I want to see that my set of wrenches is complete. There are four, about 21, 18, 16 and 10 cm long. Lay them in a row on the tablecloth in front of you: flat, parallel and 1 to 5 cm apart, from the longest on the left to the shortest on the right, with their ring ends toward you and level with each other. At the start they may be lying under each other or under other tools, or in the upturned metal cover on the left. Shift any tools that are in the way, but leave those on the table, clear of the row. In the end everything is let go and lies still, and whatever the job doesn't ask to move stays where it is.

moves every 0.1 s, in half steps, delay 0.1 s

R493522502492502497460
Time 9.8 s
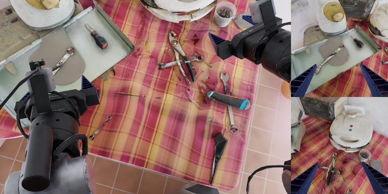C576 R566654338460558571587499550104e612650244 L465656298484558580598497521103e493651193

R486544503487504495460
R478558503482504496460e513494524
R478564503482506496474e521492529
R477566504486504493487
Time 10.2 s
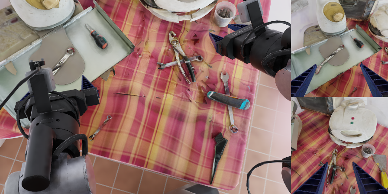C576 R563664339465567566589501546049e612649247 L465656298484558580598497521103e493651193

R475566504483504494500
R475566504483506494500e501492532
R477566504483506494500e510488538
R481566506486504493500
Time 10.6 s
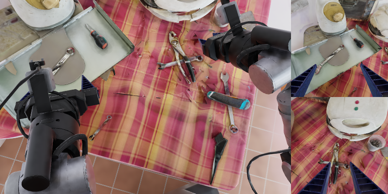C576 R558678340471575559591503542046e611648253 L465656298484558580598497521103e493651193

R478566507485506495500
R477566504483506494500e491486537
R477566504484506492500e496482545
R481560506486504491500
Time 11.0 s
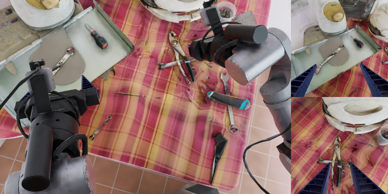C576 R554691341477583551593503537046e608646259 L465656298484558580598497521103e493651193

R482552502488504493500
R487538502491504497500
R490532503491504497500e498484533
R490526503491506495500e501480539
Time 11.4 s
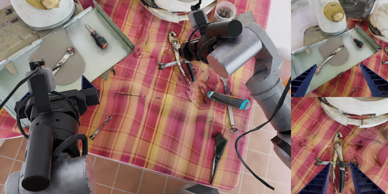C576 R550700341481587545594504534046e605644264 L465656298484558580598497521103e493651193

R496522505494504494500
R494514500494500498500
R496512499492502497500
R496512501492504497500e494482528
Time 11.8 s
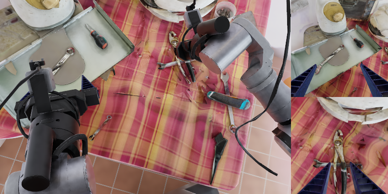C576 R550703342485590541595502532046e604641270 L465656298484558580598497521103e493651193

R496512501492504497500e496480528
R499510502494502494500
R496510499491504495500
R494512498489506494500
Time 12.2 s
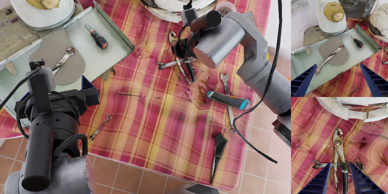C576 R549706342488592537596501529046e602638274 L465656298484558580598497521103e493651193

R498510499491506495500
R498504499e498486518
Re509492512
hold
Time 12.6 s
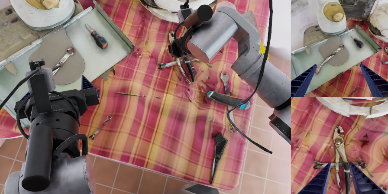C576 R549707342491594533596499526046e599635277 L465656298484558580598497521103e493651193

hold
hold
R498520506
R496538511499498502500
R499542508
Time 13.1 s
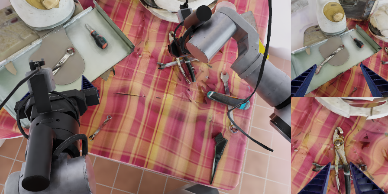C576 R548710343490594533596500527046e598635277 L465656298484558580598497521103e493651193

R499536508
R495526507
R497520503e493486514
R497510501498500499460e500488513
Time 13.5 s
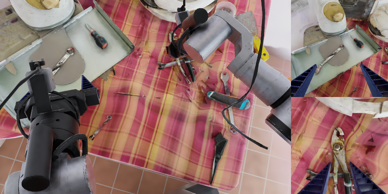C576 R547716345490594533596501527046e596634278 L465656298484558580598497521103e493651193

R505502504501500498460
R502500501500500500469
R500500500500500500470
R499498502500500500470
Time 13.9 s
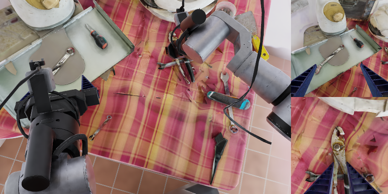C576 R548717345491594532596500527031e596633279 L465656298484558580598497521103e493651193

R502500501500500500470
R500484500
R500468500
R497446503
R497434501
R497456503
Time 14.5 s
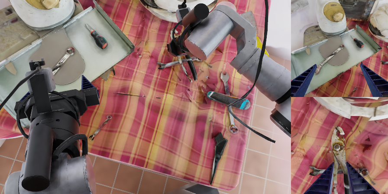C576 R548708345491594532596500527031e598632280 L465656298484558580598497521103e493651193

R495486502
hold
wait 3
R518500502498484499490
R537500505497470497490
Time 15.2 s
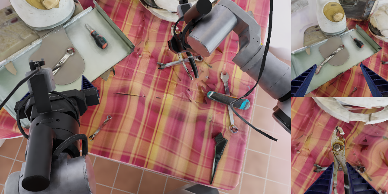C576 R548706345489594531595501533031e601632281 L465656298484558580598497521103e493651193

R552502508499468497490
R549502505498466499490
R553502506500466500490
R550500508500466500490
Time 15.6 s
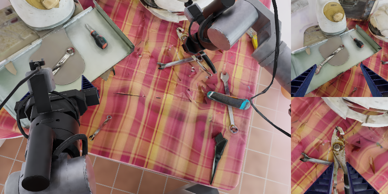C576 R559706346483595526583500556031e611631282 L465656298484558580598497521103e493651193

R551502506500466500490
R550504508499466502490
R553510506499466502490
R554512509502468501490
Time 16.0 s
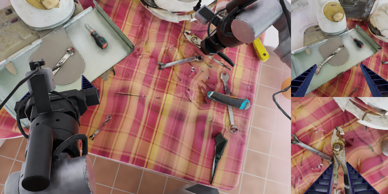C576 R569707347475595520565501576031e619629282 L465656298484558580598497521103e493651193

R550518508502470501490
R540522506501472503490
R528516506501482503490
R517518506502490501490
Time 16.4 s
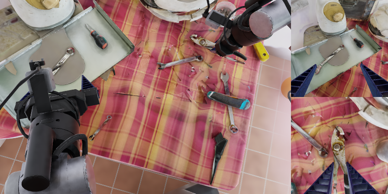C576 R577711348471594516548500588031e623627282 L465656298484558580598497521103e493651193

R509520505502492501490
R506520502500494500490
R499512502
R497510503
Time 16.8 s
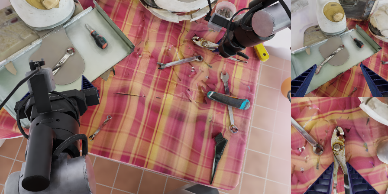C576 R579714349470594515545500589031e623627283 L465656298484558580598497521103e493651193

R495510502
R496510501
R496508501
R495508502
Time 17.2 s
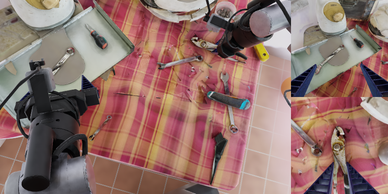C576 R578716349470594515545500589031e621628283 L465656298484558580598497521103e493651193

R495510502
R496508499
R499506497500498500514
R499504497500498500513
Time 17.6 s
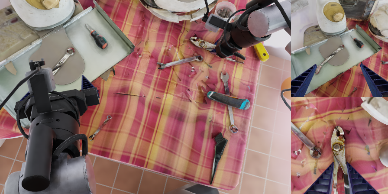C576 R577717350470594516544499590032e620628283 L465656298484558580598497521103e493651193

R499502497500500500511
hold
hold
R501504496
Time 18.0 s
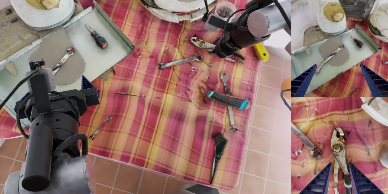C576 R577717350470594516544499590042e620628283 L465656298484558580598497521103e493651193

R501504498
R501502498
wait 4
R508478496500498500500
R515456493501496498500
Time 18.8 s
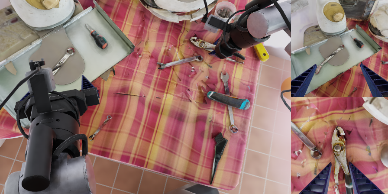C576 R578716349470594515544500590043e621628283 L465656298484558580598497521103e493651193

R490450486502484494500
R462456476504472489500
R444472473505468487491
R437482475505468487491
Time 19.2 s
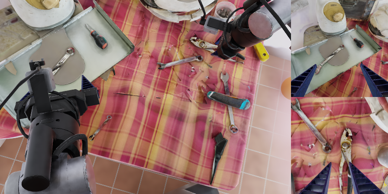C576 R573708345475596513529495596039e622626283 L465656298484558580598497521103e493651193

R435492474502468488495
R442494479502472490500
R461498486503480492500
R470498489503480492500
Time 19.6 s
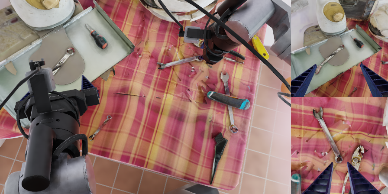C576 R562707340480597510510492599035e616626286 L465656298484558580598497521103e493651193

R472498490501478492500
R471498492500482494500
R485500495499490496500
R489500496500486494500
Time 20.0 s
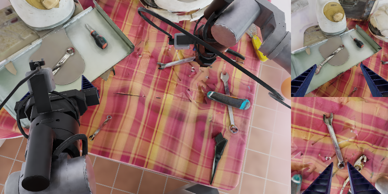C576 R558707338484598508497491600035e611625287 L465656298484558580598497521103e493651193

R489498496500482494500
R484498496500484494500
R489498496500486494500
R489498496498480493500
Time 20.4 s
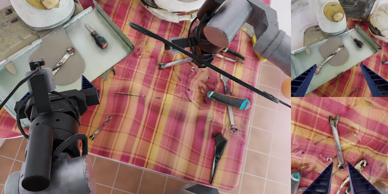C576 R555707337487599507485491598035e607624288 L465656298484558580598497521103e493651193

R491498497499476491500
R489498496498482493500
R494500498499490497500
hold
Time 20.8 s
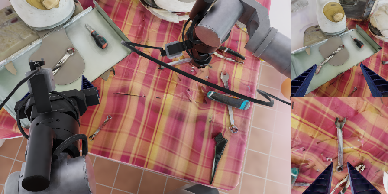C576 R554707337491600505472493596035e604623289 L465656298484558580598497521103e493651193

hold
hold
R495512502
R492526504
R494520500
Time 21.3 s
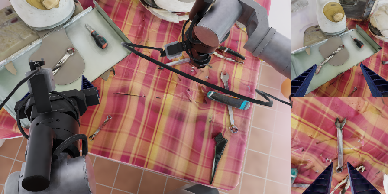C576 R553710337491599504472493596035e603623289 L465656298484558580598497521103e493651193

R497516501
R497518503502502501500
R496518501
R498514499e491490507
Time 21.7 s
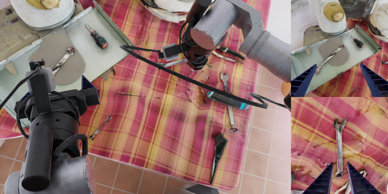C576 R553713337491599505473493596035e600623288 L465656298484558580598497521103e493651193

R498512499e492486510
R502508507
R499510502
R497508501
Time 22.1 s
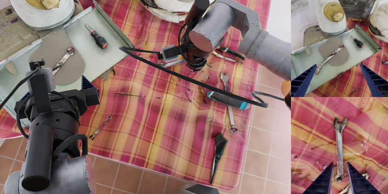C576 R553716337491599505473493596035e599622289 L465656298484558580598497521103e493651193

R497508501
R496506501
R496504499
hold
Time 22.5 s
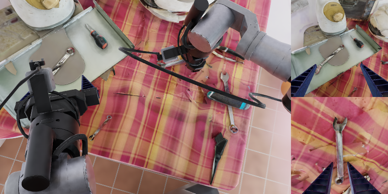C576 R553717337491599505473493596035e598622289 L465656298484558580598497521103e493651193

Re496492505
Re496492505
hold
hold
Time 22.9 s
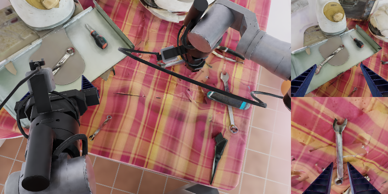C576 R552717338491599505473492596035e598622289 L465656298484558580598497521103e493651193

hold
hold
R500500500498500499466
R500500500498500499466
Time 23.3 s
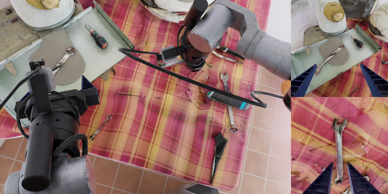C576 R553717337491600504473493596021e598622289 L465656298484558580598497521103e493651193

R499500502500500500480
R498500499500500500488
R498498499500500500488
R498500499500500500488
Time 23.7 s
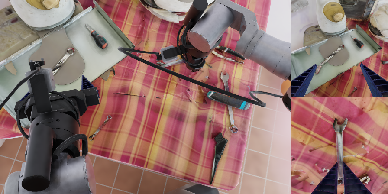C576 R552717337491600505473493596013e598621290 L465656298484558580598497521103e493651193

R500484500
R500468500
R499448502
R497434501
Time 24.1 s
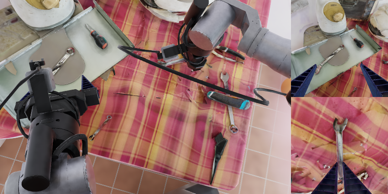C576 R553712337492600504473494596013e600620291 L465656298484558580598497521103e493651193

R495456502
R493484502
hold
hold
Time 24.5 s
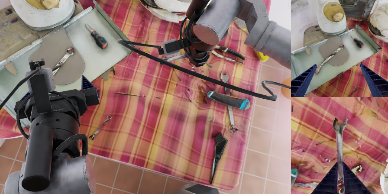C576 R552706337491600505473493596013e604619292 L465656298484558580598497521103e493651193

R497500480500516500490
R495500462498532499490
R494500451497534501490
R492498450497536501490
R493500449498536499490
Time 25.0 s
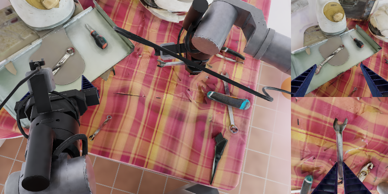C576 R552706328493600505499495600013e606622290 L465656298484558580598497521103e493651193

R492500450498534499490
R491500450497534501490
R492500450497536501490
R491500448497536501490
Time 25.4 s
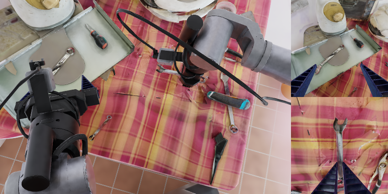C576 R550706318494600505527496596013e607626287 L465656298484558580598497521103e493651193

R491500450499536502490
R491500450499536502490
R491500448497536501490
R491498448497536501490
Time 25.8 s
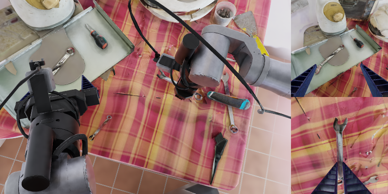C576 R549706307495600506553498585013e608630282 L465656298484558580598497521103e493651193

R491498450500536500490
R491500450500536500490
R491500448499534502490e502512488
R492500450499536502490e505508491
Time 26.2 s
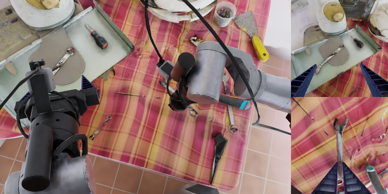C576 R547706297497600506575498566013e608635278 L465656298484558580598497521103e493651193

R494500451499534502490
R495502449498534499490
R494504447498536499490
R491506448499536502490e501510485
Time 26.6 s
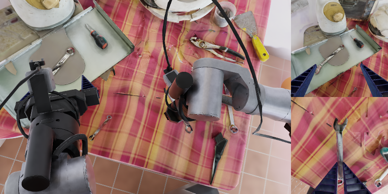C576 R546707285499600506592499539013e608638274 L465656298484558580598497521103e493651193

R493508449499536502490e503506491
R496514454502534501490
R494518457500532500490
R496514469498520499490
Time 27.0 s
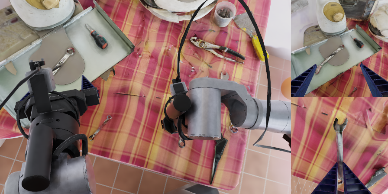C576 R545709277499600507598499517013e608640271 L465656298484558580598497521103e493651193

R498516482500514500490e502496507
R500522487500514500490e506492513
R501520492502510501490
R499512496
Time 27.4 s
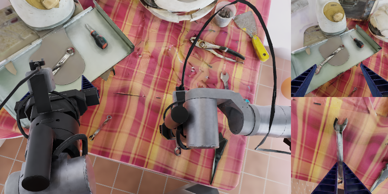C576 R544713274499600507600500507013e608640270 L465656298484558580598497521103e493651193

R501512496
R498514499e498490516
R501514498e498488518
R502510505
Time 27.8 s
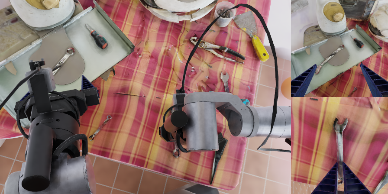C576 R544715273499600507600500507013e608640271 L465656298484558580598497521103e493651193

R501510503
R499512502
R499510502
R499506502e497494509
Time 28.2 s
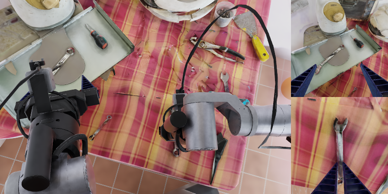C576 R544717273499600507600500507013e608639272 L465656298484558580598497521103e493651193

Re497494509
hold
hold
hold
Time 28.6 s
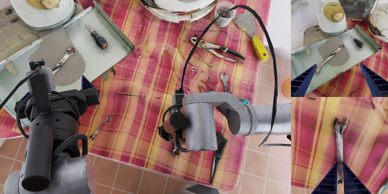C576 R544717273499600507600500507013e608639272 L465656298484558580598497521103e493651193

R500500500500500500514
R500498500500500500510
R502476501501496498507
R503456499499492497500
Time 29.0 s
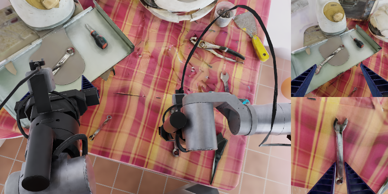C576 R545716273500600507600499508022e609638274 L465656298484558580598497521103e493651193

R516448508498482499500
R536452517500474500500e535460545
R550464527500472500535e547454547
R554474528500468500535
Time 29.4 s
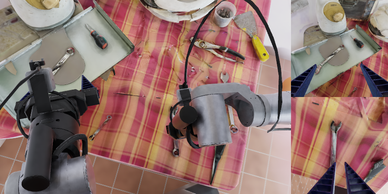C576 R551706276500600506597499524035e614632280 L465656298484558580598497521103e493651193

R558482527499470497521
R556486527498470499500
R557490531498472499500
R559492530498472499500
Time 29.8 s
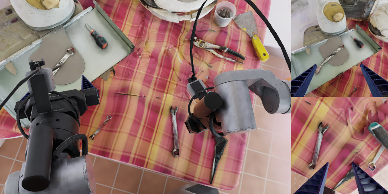C576 R564704283500600505589498546056e625624284 L465656298484558580598497521103e493651193

R558492527498472499500
R559492526498472499500
R558492527498472499500
R560492528498472499500
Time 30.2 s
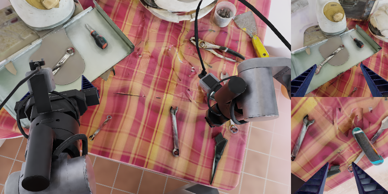C576 R577702289500600504577498564056e636616285 L465656298484558580598497521103e493651193

R560492528498472499500
R560494528498472499500
R556496527498474499500
R549500522499478497500
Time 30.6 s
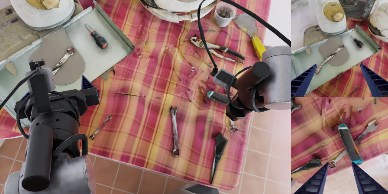C576 R589701295500600502561498579056e644608284 L465656298484558580598497521103e493651193

R537500516499484497500
R528504510498482499500
R526506510498482499500
R523506506498486499500
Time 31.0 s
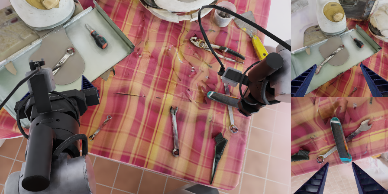C576 R595701299500600502549498587056e648604283 L465656298484558580598497521103e493651193

R516504504498490499500
R511508500498488499500
R507510498498484499500
R506512500498484499500
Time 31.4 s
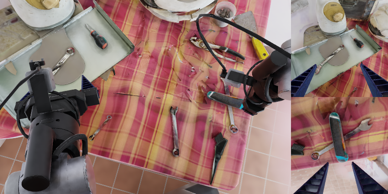C576 R598702299500600501540499592056e649603283 L465656298484558580598497521103e493651193

R506510502500488500500
R502510501500484500500
R501512498498478499500
R499510497498482499500
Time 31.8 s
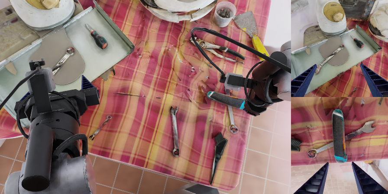C576 R598705300501600500528500596056e649603283 L465656298484558580598497521103e493651193

R498504499500492500500
hold
hold
hold
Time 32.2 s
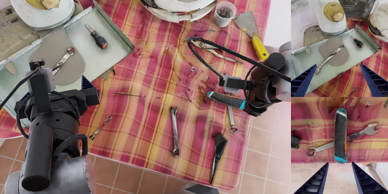C576 R598706300500600501525499597056e648605283 L465656298484558580598497521103e493651193

R500520500
R499540504
R504544499
R504540499
R503530499
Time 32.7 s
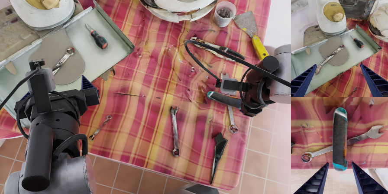C576 R598713301500600501524499597056e647608283 L465656298484558580598497521103e493651193

R501522496
R501512498500502500460
R503504497498502499460
R503500499500500500460
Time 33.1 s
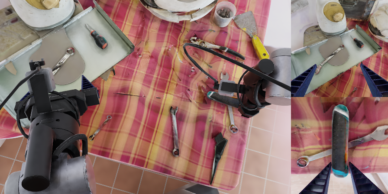C576 R598716300500600500525500597036e646610282 L465656298484558580598497521103e493651193

R501500498500500500466
R501500498500500500465
R501500498500500500465
R500484500
R500470500
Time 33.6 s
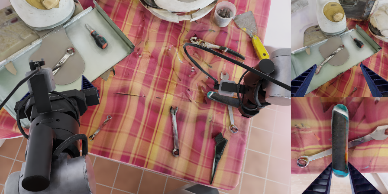C576 R599714300501600500525500597036e647608283 L465656298484558580598497521103e493651193

R499448504
R497434503
R496458505
R494486504
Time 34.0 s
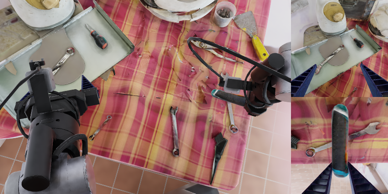C576 R599705300500600500525500597036e648604283 L465656298484558580598497521103e493651193

hold
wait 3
R483498513499516502490
R468500523499530502490
R459500532500534500490
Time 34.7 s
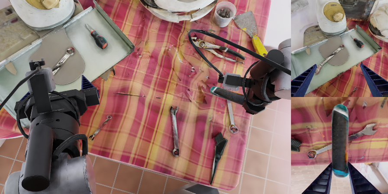C576 R595705302500600500535500593036e646605284 L465656298484558580598497521103e493651193

R457502529500536500490
R456502533502536501490
R459502530500534500490
R457502531500534500490
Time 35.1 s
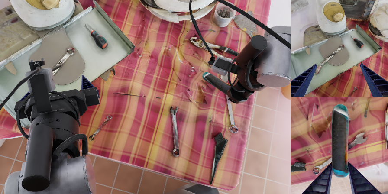C576 R587705308500600500559500581036e638610287 L465656298484558580598497521103e493651193

R459504532500536500490
R459508530500536500490
R459512530501534498490
R463518527501534498490
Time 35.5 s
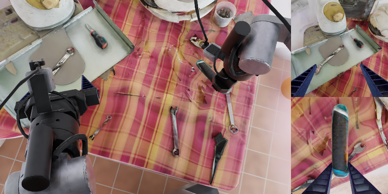C576 R577707314500600499580500560036e629615289 L465656298484558580598497521103e493651193

R470520525502530501490e463528497
R483516517502520501490e476522496
R491520507500514500490
R494522506500510500490
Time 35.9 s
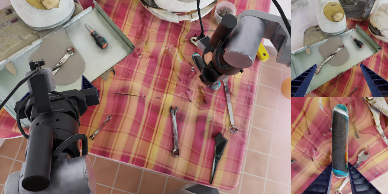C576 R573710317500600500587500549036e623618289 L465656298484558580598497521103e493651193

R494520506500508500490
R499512504
R499510502
R499512502
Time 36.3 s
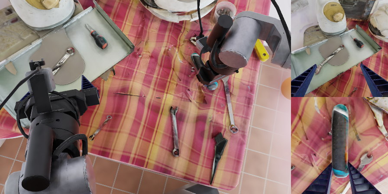C576 R572713317500600500589500546036e621620289 L465656298484558580598497521103e493651193

R502514501
R502512501
R502512501
R500514500
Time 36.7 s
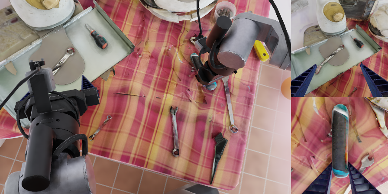C576 R572715318500600500589500546036e620621289 L465656298484558580598497521103e493651193

R503510499
R503506499500500500514
R503504499500500500513
R503504499500500500511
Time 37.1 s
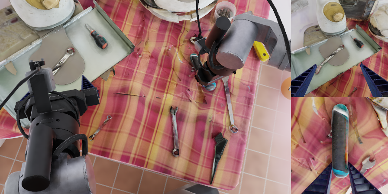C576 R572716318500600500589500546046e620621289 L465656298484558580598497521103e493651193

R503504499
hold
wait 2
R502480501
R500460500
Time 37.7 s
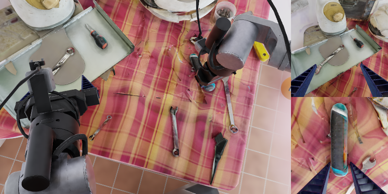C576 R573714317500600500589500546047e622620289 L465656298484558580598497521103e493651193

R510452491500502500500
R520452480500504500500
R536470466498510499485
R540486459499516502485
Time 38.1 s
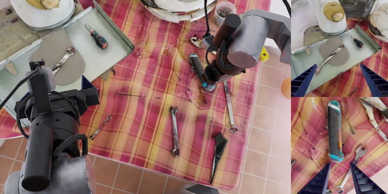C576 R577707314500600500591500542042e628617288 L465656298484558580598497521103e493651193

R527496472500510500492
R521498478500510500500
R525496477500514500500
R527500478500510500500
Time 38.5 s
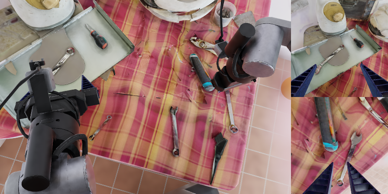C576 R583706308501600500595499533034e636616286 L465656298484558580598497521103e493651193

R517500483499510502500
R516500485500512500500
R516498486500512500500
R506498494499506502500
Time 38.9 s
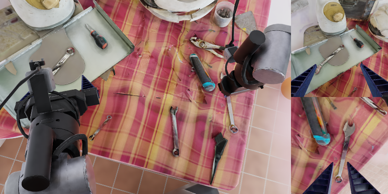C576 R587706305501600500597499525034e640615283 L465656298484558580598497521103e493651193

R504498495500508500500e509508488
R505500493500510500500e509508488
R506500489499510502500
R506498494500508500500
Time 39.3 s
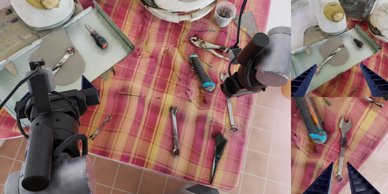C576 R589707304500600500598500519034e642616281 L465656298484558580598497521103e493651193

R506500494500512500500
R506500494500516500500
R506500496500512500500
hold
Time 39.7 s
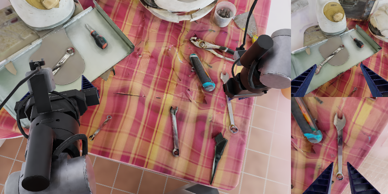C576 R590707302501600499599499511034e643616280 L465656298484558580598497521103e493651193

hold
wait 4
R499518502
R501540503
R502546494
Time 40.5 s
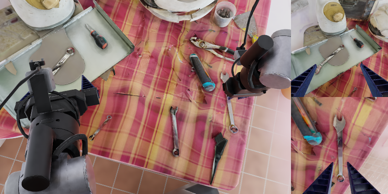C576 R590710303500600500599500510034e643617280 L465656298484558580598497521103e493651193

R502540494
R501530496
R503522497
R501512498500498500467
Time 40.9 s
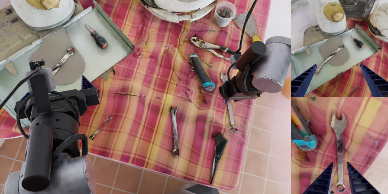C576 R590716303500600500600500510034e641620279 L465656298484558580598497521103e493651193

R499504497500498500467
R499502496500500500481
R499502496500500500489
R499502496500500500489
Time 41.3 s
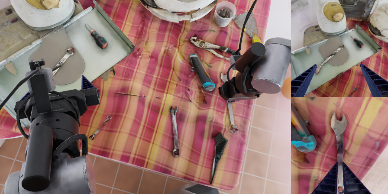C576 R590717303500600501599500510012e641620278 L465656298484558580598497521103e493651193

R499502496500500500489
R501486496
R501470498
R499448502
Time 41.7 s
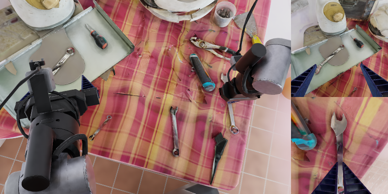C576 R590714302500600500599500510012e642619279 L465656298484558580598497521103e493651193

R496434505
R496456505
R496486505
hold
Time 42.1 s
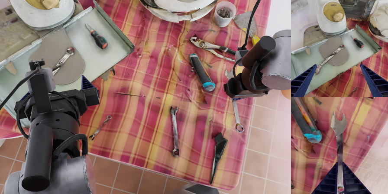C576 R590706302500600500599500510012e644616280 L465656298484558580598497521103e493651193

hold
R479498494
R455498488499502502490
R438498484
R435498485
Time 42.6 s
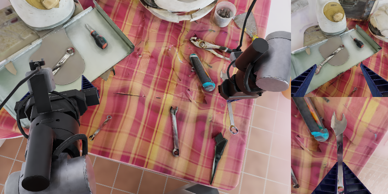C576 R583706300499600500600501509012e639619281 L465656298484558580598497521103e493651193

R431498484499502502490
R431498484
R433498484501502503490
R431498484
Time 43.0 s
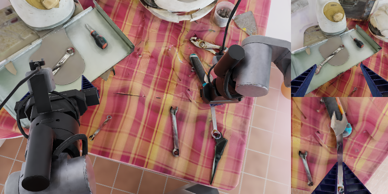C576 R568706296498600500600502507012e630624283 L465656298484558580598497521103e493651193

R434498482e447526500
R434498482499500502490e445524499
R433498484499502502490
R433498486501502503490
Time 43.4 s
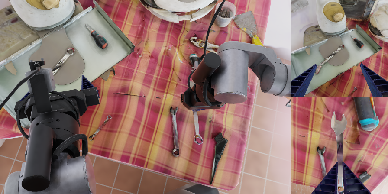C576 R554706292497600499600503506012e618628283 L465656298484558580598497521103e493651193

R431498484
R434500482502502501490
R433500484502504501490
R434500482
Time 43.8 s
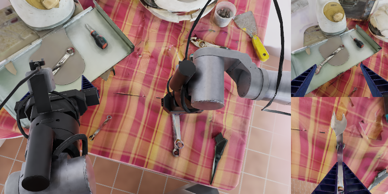C576 R540706288495600500600505505012e606630283 L465656298484558580598497521103e493651193

R435502485499502502490
R434506482
R441512487
R449516488501502503490
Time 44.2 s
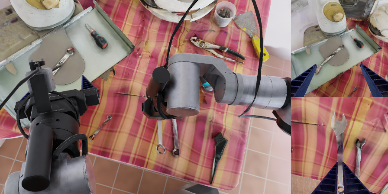C576 R526708284494600499600506504012e594631281 L465656298484558580598497521103e493651193

R466514494
R474518495e476490502
R479520499e478490503
R485518499
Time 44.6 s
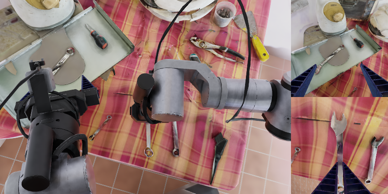C576 R521711283493600500600507503012e589630280 L465656298484558580598497521103e493651193

R490510498
R496510501
R497512503
R496512501
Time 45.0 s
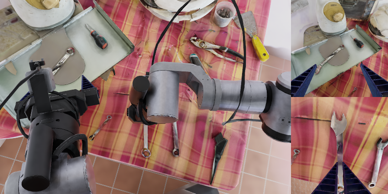C576 R520713283493600500600507503012e587630279 L465656298484558580598497521103e493651193

R496512499e497490508
R498512499e497490509
R501510504
R501508503
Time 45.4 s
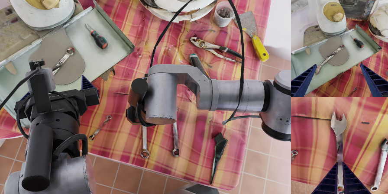C576 R519716283493600500600507503012e586629280 L465656298484558580598497521103e493651193

hold
hold
hold
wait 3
R500500500500500500514 L492512505487506506460
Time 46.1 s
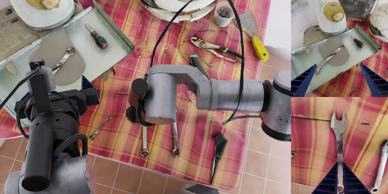C576 R519716283493600500600507503013e586629280 L465657298484559579598498521097e488650196

R500500500500500500510 L485524512472514511460
R502478501500500500507 L483524517467518514460e404470548
R504456501 L481524517469518514462e405462544
R517448511 L479528516469518514474
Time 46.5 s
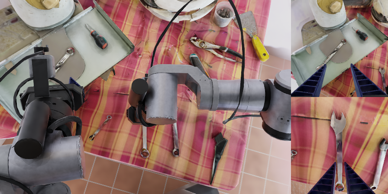C576 R520712283494600500600506503021e588628281 L461662300486572568599510510043e478646203

R533450514 L484530515469520510489
R548460520 L481528517469520508500
R553468519e552484525 L479526516469520510500e447450553
R558476521499502497500 L482526515468522507500e449444552
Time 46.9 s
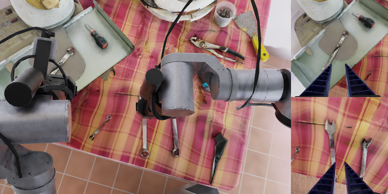C576 R529704286493600500600507503021e596626286 L458668303490585551598517491032e468638214

R560480522 L478528513468522507500
R562482523 L478528513468522505500
R562486523 L481528512469522504500
R563486521 L483522511470522502500e482440555
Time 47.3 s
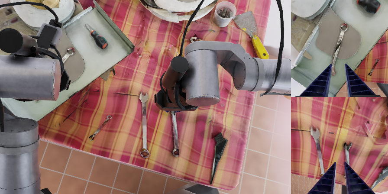C576 R541700291494600500600506503021e608623289 L454673306494594532594516471032e462627226

R563486521 L487520508470522502500e486436557
R562486523501500498500 L483514505471524502500
R560486522 L490512503470524500500
R560484522 L495506502481512499500
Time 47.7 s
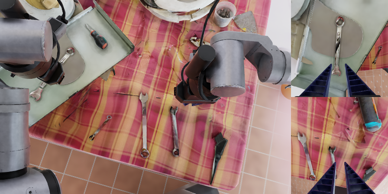C576 R554698296495600500600505503021e620619290 L451677307497599512587508451032e461617236

R560486522
R559486524499502497500
R562486523 Le487490495
R561484524e547486487 Le485488495
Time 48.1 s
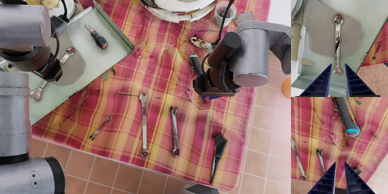C576 R567695301497600500600503503021e630615289 L452677307499600509586506450032e463613240

R560486522e548486485 L494498498
R563486521 L500500500
R562486523501500498500
R561486524
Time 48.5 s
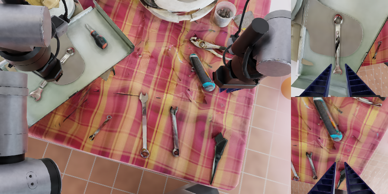C576 R580692306497600500600503503021e640610286 L451677307498600509586507450032e461612240

R559486524
R561486524 Le485488495
R564486523 Le485486495
R558486521501502498500 L496500499
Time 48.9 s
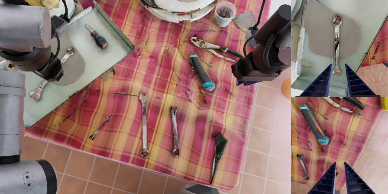C576 R594689311498600500600502503021e648605284 L451677307497600509586507450032e460611239

R548490520e522488487
R535492515e514494490
R533494510
R526494510
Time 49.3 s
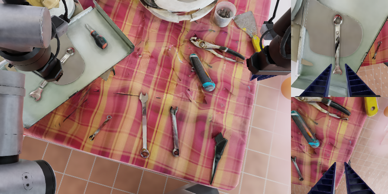C576 R601688314498600500600502503021e651602282 L451677307498600509586507450032e460610239

R523494508499502497500 Le487488495
R515496505 Le487486495
R513496505 L496498499
R513494505
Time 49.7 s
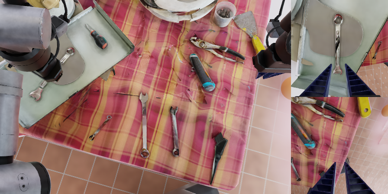C576 R603687315499600500600501503021e653600281 L451677307497600509586507450032e459609239

R513494505
R511496504
R511498506
R511498504
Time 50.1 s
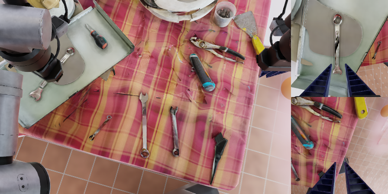C576 R605687316499600500600501503021e653599281 L451677307498600509586507450032e458608239

R509496503
R506498502 Le491488497
Le492490497
L496500501
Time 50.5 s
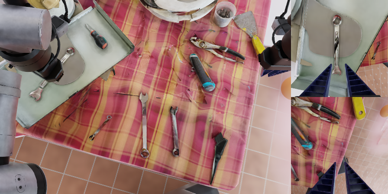C576 R606686316499600500600501503021e654599280 L451677307497600509587507450032e458607239

hold
hold
hold
hold
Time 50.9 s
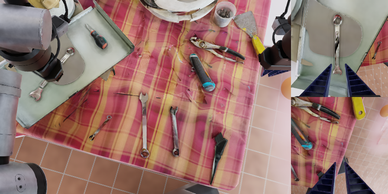C576 R607686316499600500600501502021e654599280 L451677307498600509586507450032e458607239

hold
hold
L498520506500502500500
L495540513502506501500
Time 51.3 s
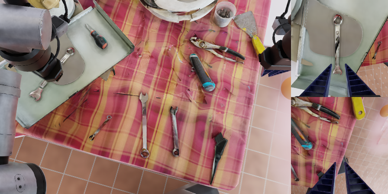C576 R607686316499600500600501502021e654599280 L451678308498599510586507450032e458607239

L497544508
L499540504498504499500
L499532502
L500522500
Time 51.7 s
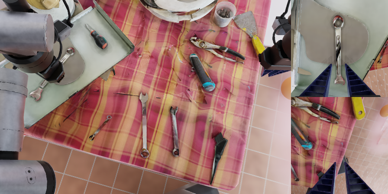C576 R607686316499600500600501502021e654599280 L451686310498600510585507447032e461609241

L500510500500500500468
L501504498500500500468
L501502498500500500483
L501502498500500500491
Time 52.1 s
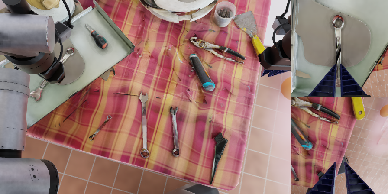C576 R607686316499600500600501502021e654599280 L451687310498599510585507447010e462609241

L501502498500500500491
L501502498500500500491
L500486500
L500470500
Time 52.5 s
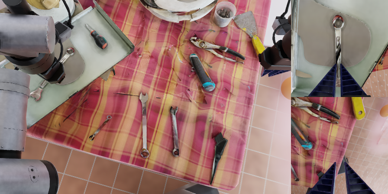C576 R607686316499600500600501502021e654599280 L451687309498600509585507447010e461609241

L501446503
L502432505
L502456507
L502484507
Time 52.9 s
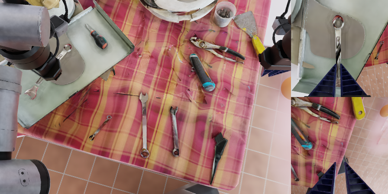C576 R607686316499600500600501502021e654599280 L450677309498599510585507447010e459606241

hold
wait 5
L502498501501468496491
L500498500500434494491
L498500499501416492491
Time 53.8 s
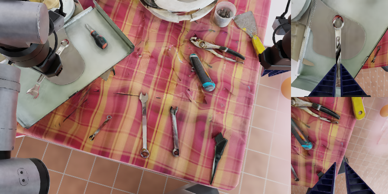C576 R607686316499600500600501502021e654599280 L451676309498600510595505470010e460606241

L500500500502408490491
L498502499502406490491
L499504497502406490491
L499504497501414492491
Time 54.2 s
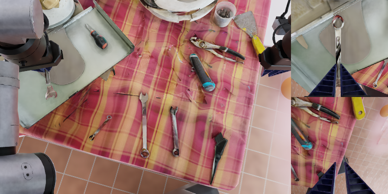C576 R607686316499600500600501502021e654599280 L451676310498599510591498541010e461607242

L501502498501422492491
L522500491500442494491
L543498482499460496491
L559496479499466496491
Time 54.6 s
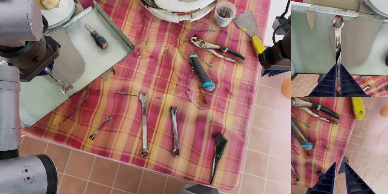C576 R607686316499600500600501502021e654599280 L455676308498600509563494577010e461610240

L563496478499464496491
L566496477499464496491e489516479
L566494477499466496491e486508480
L560496475499468497491
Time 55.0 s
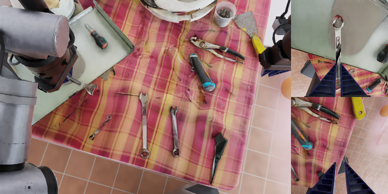C576 R607686316499600500600501502021e654599280 L468674303500600508538493592010e460615236

L565498475499466496491
L566496475499464496491
L566494475499464496491e498506493
L566496477499464496491e495498496
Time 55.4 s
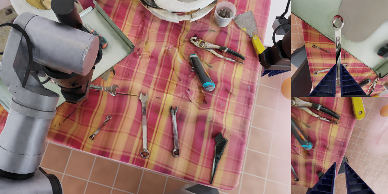C576 R607686316499600500600501502021e654599280 L483673298502600507509493599010e462619234

L562496476498466499491
L566496475497466497491
L566496475497466497491
L565496475499466497491e504498506
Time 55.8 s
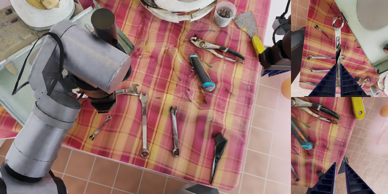C576 R607686316499600500600501502021e654599280 L496672293502600505480495598010e463621235

L566496475499466497491
L564494476499466497491
L566494475497466497491e510494514
L566498475497466497491
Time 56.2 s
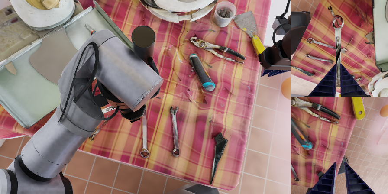C576 R607686316499600500600501502021e654599280 L509671288503600504454498589010e466621237

L566502477499466497491
L565514475499466497491e521506512
L559524477496466499491e522506510
L552540480496466499491
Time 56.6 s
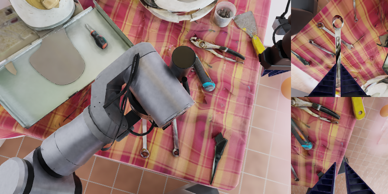C576 R607686316499600500600501502021e654599280 L523673283504600503431500572010e471623239

L546552485497464497491
L533564484495462496491
L523568489494462498491e505512491
L512572491494464498491e498506493
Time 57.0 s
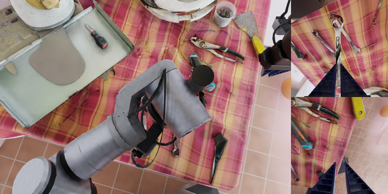C576 R607686316499600500600501502021e654599280 L531685281506600503413504549010e476628237

L501572496496464501491
L502574494494462500491
L506574494494464498491
L504570495496464499491e512520485
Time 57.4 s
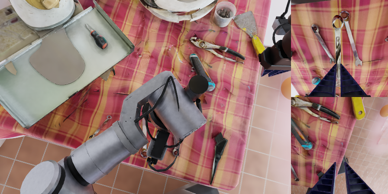C576 R607686316499600500600501502021e654599280 L531699282506600502403506524010e478632235

L503560492496468499491e511516487
L501544496496478501491
L502536494496482499491
L501532496498484499491
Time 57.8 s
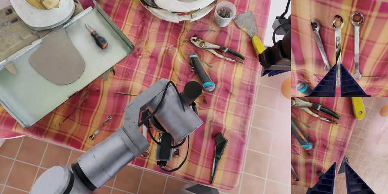C576 R607686316499600500600501502021e654599280 L532708281507600501400507505010e480635232

L502530494498486499491
L503520497498492499491
L499516496
L501516498
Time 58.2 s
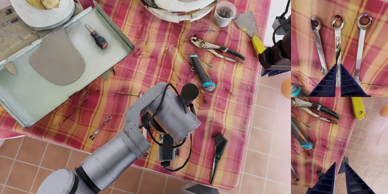C576 R607686316499600500600501502021e654599280 L532712281507600501400507498010e482637231

L501516496e512512490
L501514496e512512490
L501514496
L500514500
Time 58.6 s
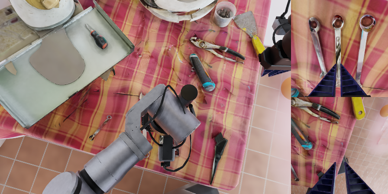C576 R607686316499600500600501502021e654599280 L533715281507600500400507498010e484638230

L500512500
L499506497
L499504497
L499504497
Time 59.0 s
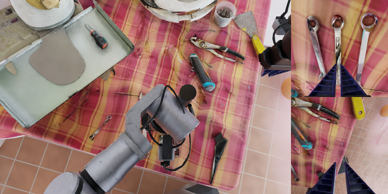C576 R607686316499600500600501502021e654599280 L533716281507600500400507498010e484638230

L499504497
L499504497
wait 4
L500500500500500500514
L500500500500500500510
L498478499499502502507
L497456501
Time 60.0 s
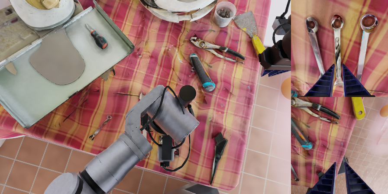C576 R607686316499600500600501502021e654599280 L532716280506600499400506499020e483638230

L481448506499510502500
L460454505496518505500
L445468504495520507514
L443480505496520505514
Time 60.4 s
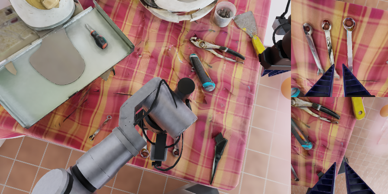C576 R607686316499600500600501502021e654599280 L525708280503600496401503510026e478634232

L437490503496520505508
L437492503496520505500
L438496501494520506500
L435498502494518506500
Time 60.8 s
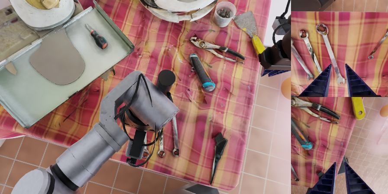C576 R607686316499600500600501502021e654599280 L511707279498600491403500526033e471630232

L435500502494518504500e468470505
L436502500494520504500e470470506
L463500503496512505500
L470500502497508503500
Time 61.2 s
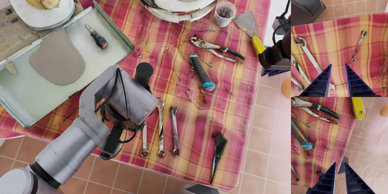C576 R607686316499600500600501502021e654599280 L499707279493599488407498537033e466626233

L464498500495514502500
L463500502495512502500
L474500501495512502500
L477500500495512502500
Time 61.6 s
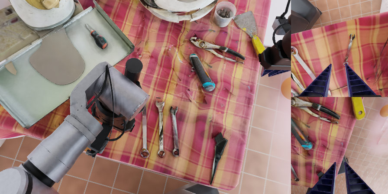C576 R607686316499600500600501502021e654599280 L492708279490598485411498546033e465624233

L478498501495510502500
L487498502497506501500e494482511
L490498503497508501500e495482513
L488498504497512503500
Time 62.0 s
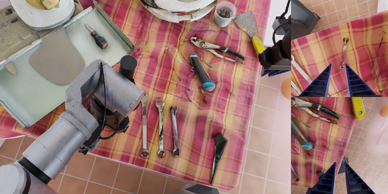C576 R607686316499600500600501502021e654599280 L489708278487598483415498552033e464622235

L489498502495512502500
L496498501496508501500
L493498502495510502500
L491498501492516504500
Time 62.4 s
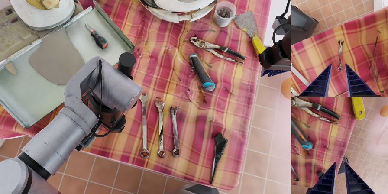C576 R607686316499600500600501502021e654599280 L486708278484597480419499559033e465620236

L496498501495512502500
hold
L504498501e498490506
L503498503e498490506
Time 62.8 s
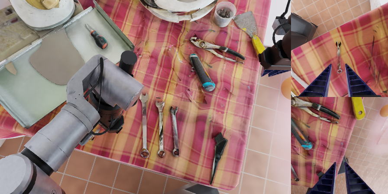C576 R607686316499600500600501502021e654599280 L486708278482596478423500563033e465619238

L499496504
hold
hold
hold
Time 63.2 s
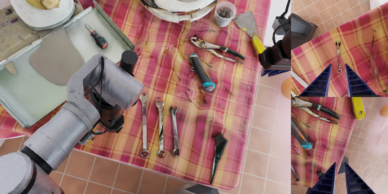C576 R607686316499600500600501502021e654599280 L485708278482596479423500563033e465619238

hold
hold
hold
hold
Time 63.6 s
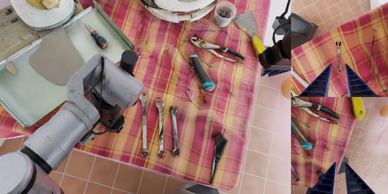C576 R607686316499600500600501502021e654599280 L486708279482596479423500563033e465619238

L499516497
L495528496
L495524492
L496520494
L498522495
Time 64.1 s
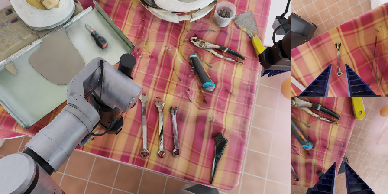C576 R607686316499600500600501502021e654599280 L485712278482596479423499563033e466620238

L496522492
L496514494
L498512495
L498514495
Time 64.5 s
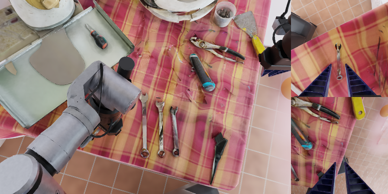C576 R607686316499600500600501502021e654599280 L484715277482596479422499563033e467621237

L498516495
L497510497
L498508495
L498510495
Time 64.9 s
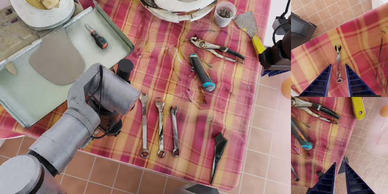C576 R607686316499600500600501502021e654599280 L484717277482596479422499563033e467622237

L498508495
L499504497
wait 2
L500504500
L501506498
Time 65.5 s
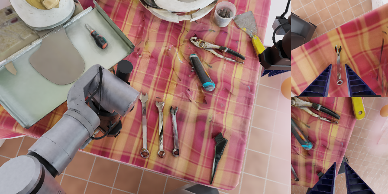C576 R607686316499600500600501502021e654599280 L484718277482596479423500563034e467622237

L501504498
hold
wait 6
L501504498499500497467
L501504498499500497467
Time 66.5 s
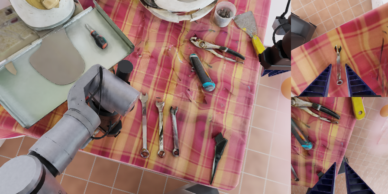C576 R607686316499600500600501502021e654599280 L484717276482596479423500564020e467622237

L500500500500500500500
L500500500500500500519
L500500500500500500520
L500500500500500500514
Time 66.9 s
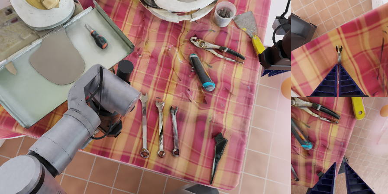C576 R607686316499600500600501502021e654599280 L484717276482596479423500564018e467622237

hold
hold
L500502500500500500515
L500504500500500500515
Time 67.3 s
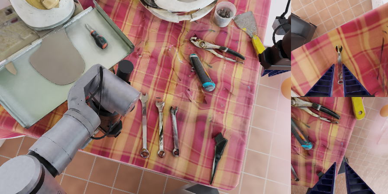C576 R607686316499600500600501502021e654599280 L484717277482596479423500564026e467622237

L500504500500500500474
L501502498500500500467
L501502498500500500481
L501500498500500500494
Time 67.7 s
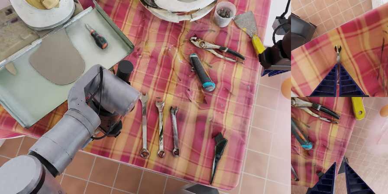C576 R607686316499600500600501502021e654599280 L484718277482596479423500564007e467622237

L501500498500500500494
L500500500500500500494
L498486499
L498470499
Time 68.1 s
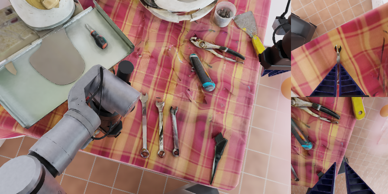C576 R607686316499600500600501502021e654599280 L484717276482596479423500564007e466621237

L501446504
L504432508
L504456508
L502484507
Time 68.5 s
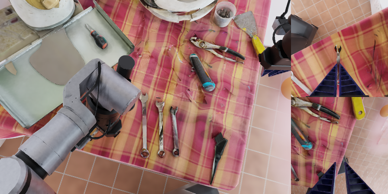C576 R607686316499600500600501502021e654599280 L484707276482596479423500564007e463619236

L501496503
L501496503
L501496503
L501498504
L499498504
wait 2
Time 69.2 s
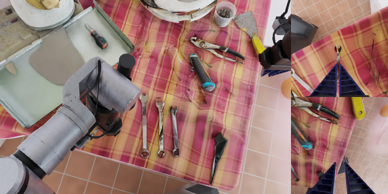C576 R607686316499600500600501502021e654599280 L484707276482596479423500564007e463618237

hold
L500500500492536493494
L500500500486570484494
L497502501485586482494
L496502499482594481494
L496500499483588481494
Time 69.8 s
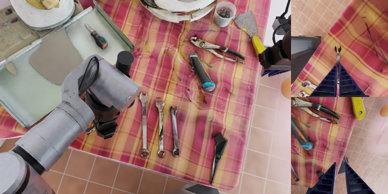C576 R607686316499600500600501502021e654599280 L484707276483596479477517596007e463616239

L498500499485580482494
L518502496494558487494
L543502494503538491494
L561502490506538489494
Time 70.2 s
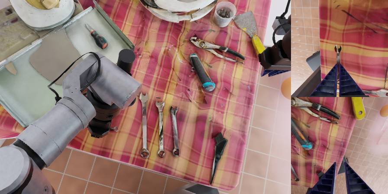C576 R607686316499600500600501502021e654599280 L489706277484597482523521595007e464614240

L564504487506536489494
L569504485508536490494e509522493
L571504485507538492494e513524494
L574502484505538491494
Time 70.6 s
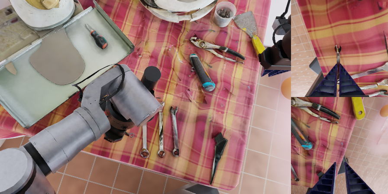C576 R607686316499600500600501502021e654599280 L504707274487599493552513584007e465617240

L569502487507538492494
L569502487508536495494
L571502487508536495494
L571500487508538496494
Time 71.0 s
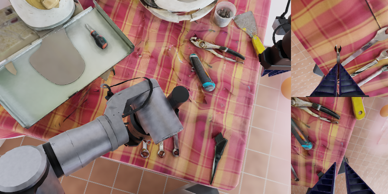C576 R607686316499600500600501502021e654599280 L517707273490600501570506571007e469619241

L566500488510538497494
L569502487510538497494e532520505
L569502487509538499494e537522505
L570502483509536499494
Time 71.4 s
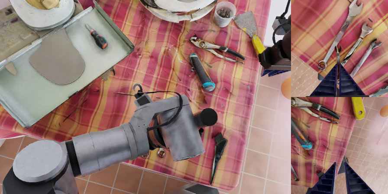C576 R607686316499600500600501502021e654599280 L531707271494599511587500549007e475621243

L567502486509536499494
L568506489510538502494
L567508490512538502494
L560516492509536503494
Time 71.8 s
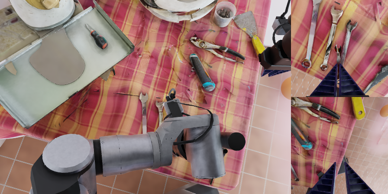C576 R607686316499600500600501502021e654599280 L545707269497598520597498524007e484624245

L548520496509530503494
L533518497508520503494
L520520499505516504494
L516522504505514504494
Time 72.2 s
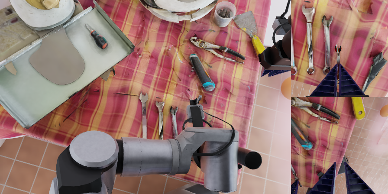C576 R607686316499600500600501502021e654599280 L553711269499597525600499507007e491625246

L512522502504512501494e514516490
L506514500502508501494e506514489
L503512499
L503512503
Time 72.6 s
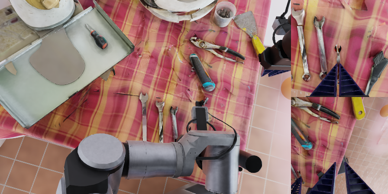C576 R607686316499600500600501502021e654599280 L555714269500596527600500501007e493627246

L501514503
L500514500
L500514500
L500514500
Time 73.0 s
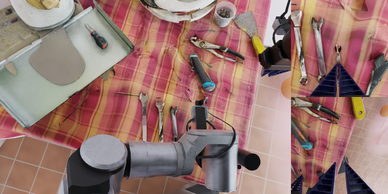C576 R607686316499600500600501502021e654599280 L555716270500596527600499501007e494627245

L500510500
L499506497
L501504496
L501504496
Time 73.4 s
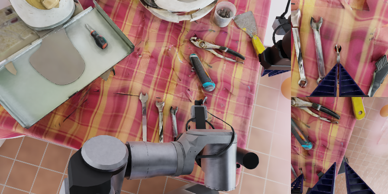C576 R607686316499600500600501502021e654599280 L555717271500596527600500501007e494628245

hold
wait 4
L500500500500500500514
L500498500500500500510
L498478493500500500507
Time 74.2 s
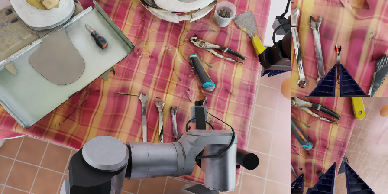C576 R607686316499600500600501502021e654599280 L555717270500596527600500501016e493627245

L498458489
L482438496
L462428499499500497500
L445424505497500497540
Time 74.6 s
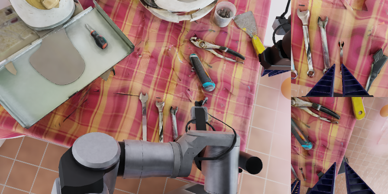C576 R607686316499600500600501502021e654599280 L550707268500597526600500501016e487624246

L440424508498500495540e424470492
L436426511499500496540e424468487
L438428505499500496531
L437424509501502498518
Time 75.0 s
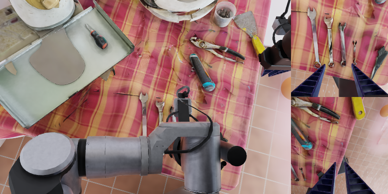C576 R607686316499600500600501502021e654599280 L536692269502597524600498501074e472616244

L435424508499502497506
L437426509
L441430510499500496500
L447436511
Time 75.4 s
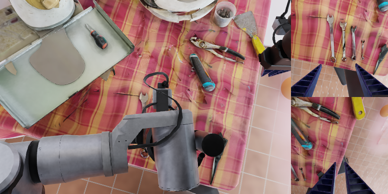C576 R607686316499600500600501502021e654599280 L523678270504598521600496500080e459605240

L449440511501500496500
L459448508
L463456508499500497500
L481474506
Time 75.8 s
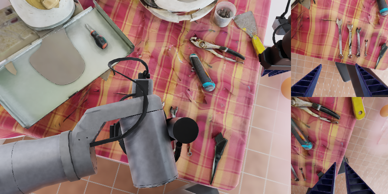C576 R607686316499600500600501502021e654599280 L514668271506598520600494499080e451598235

L494488506
L501496503
L499496502
L499496502
L499496502
hold
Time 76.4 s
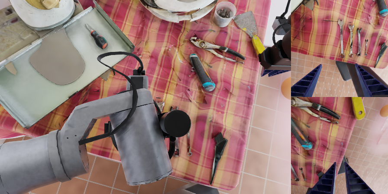C576 R607686316499600500600501502021e654599280 L513667271506598520600494500080e449596234

hold
hold
hold
hold
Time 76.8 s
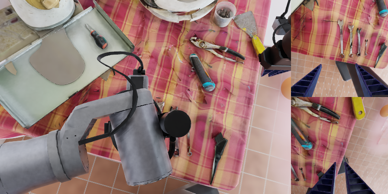C576 R607686316499600500600501502021e654599280 L513667271506598521600494500080e449596234

hold
hold
hold
hold
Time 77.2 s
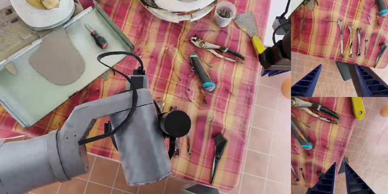C576 R607686316499600500600501502021e654599280 L513667271506598521600494500080e449596234

hold
hold
hold
hold
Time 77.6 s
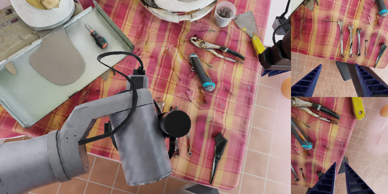C576 R607686316499600500600501502021e654599280 L513667271506598521600494500080e449596234

done
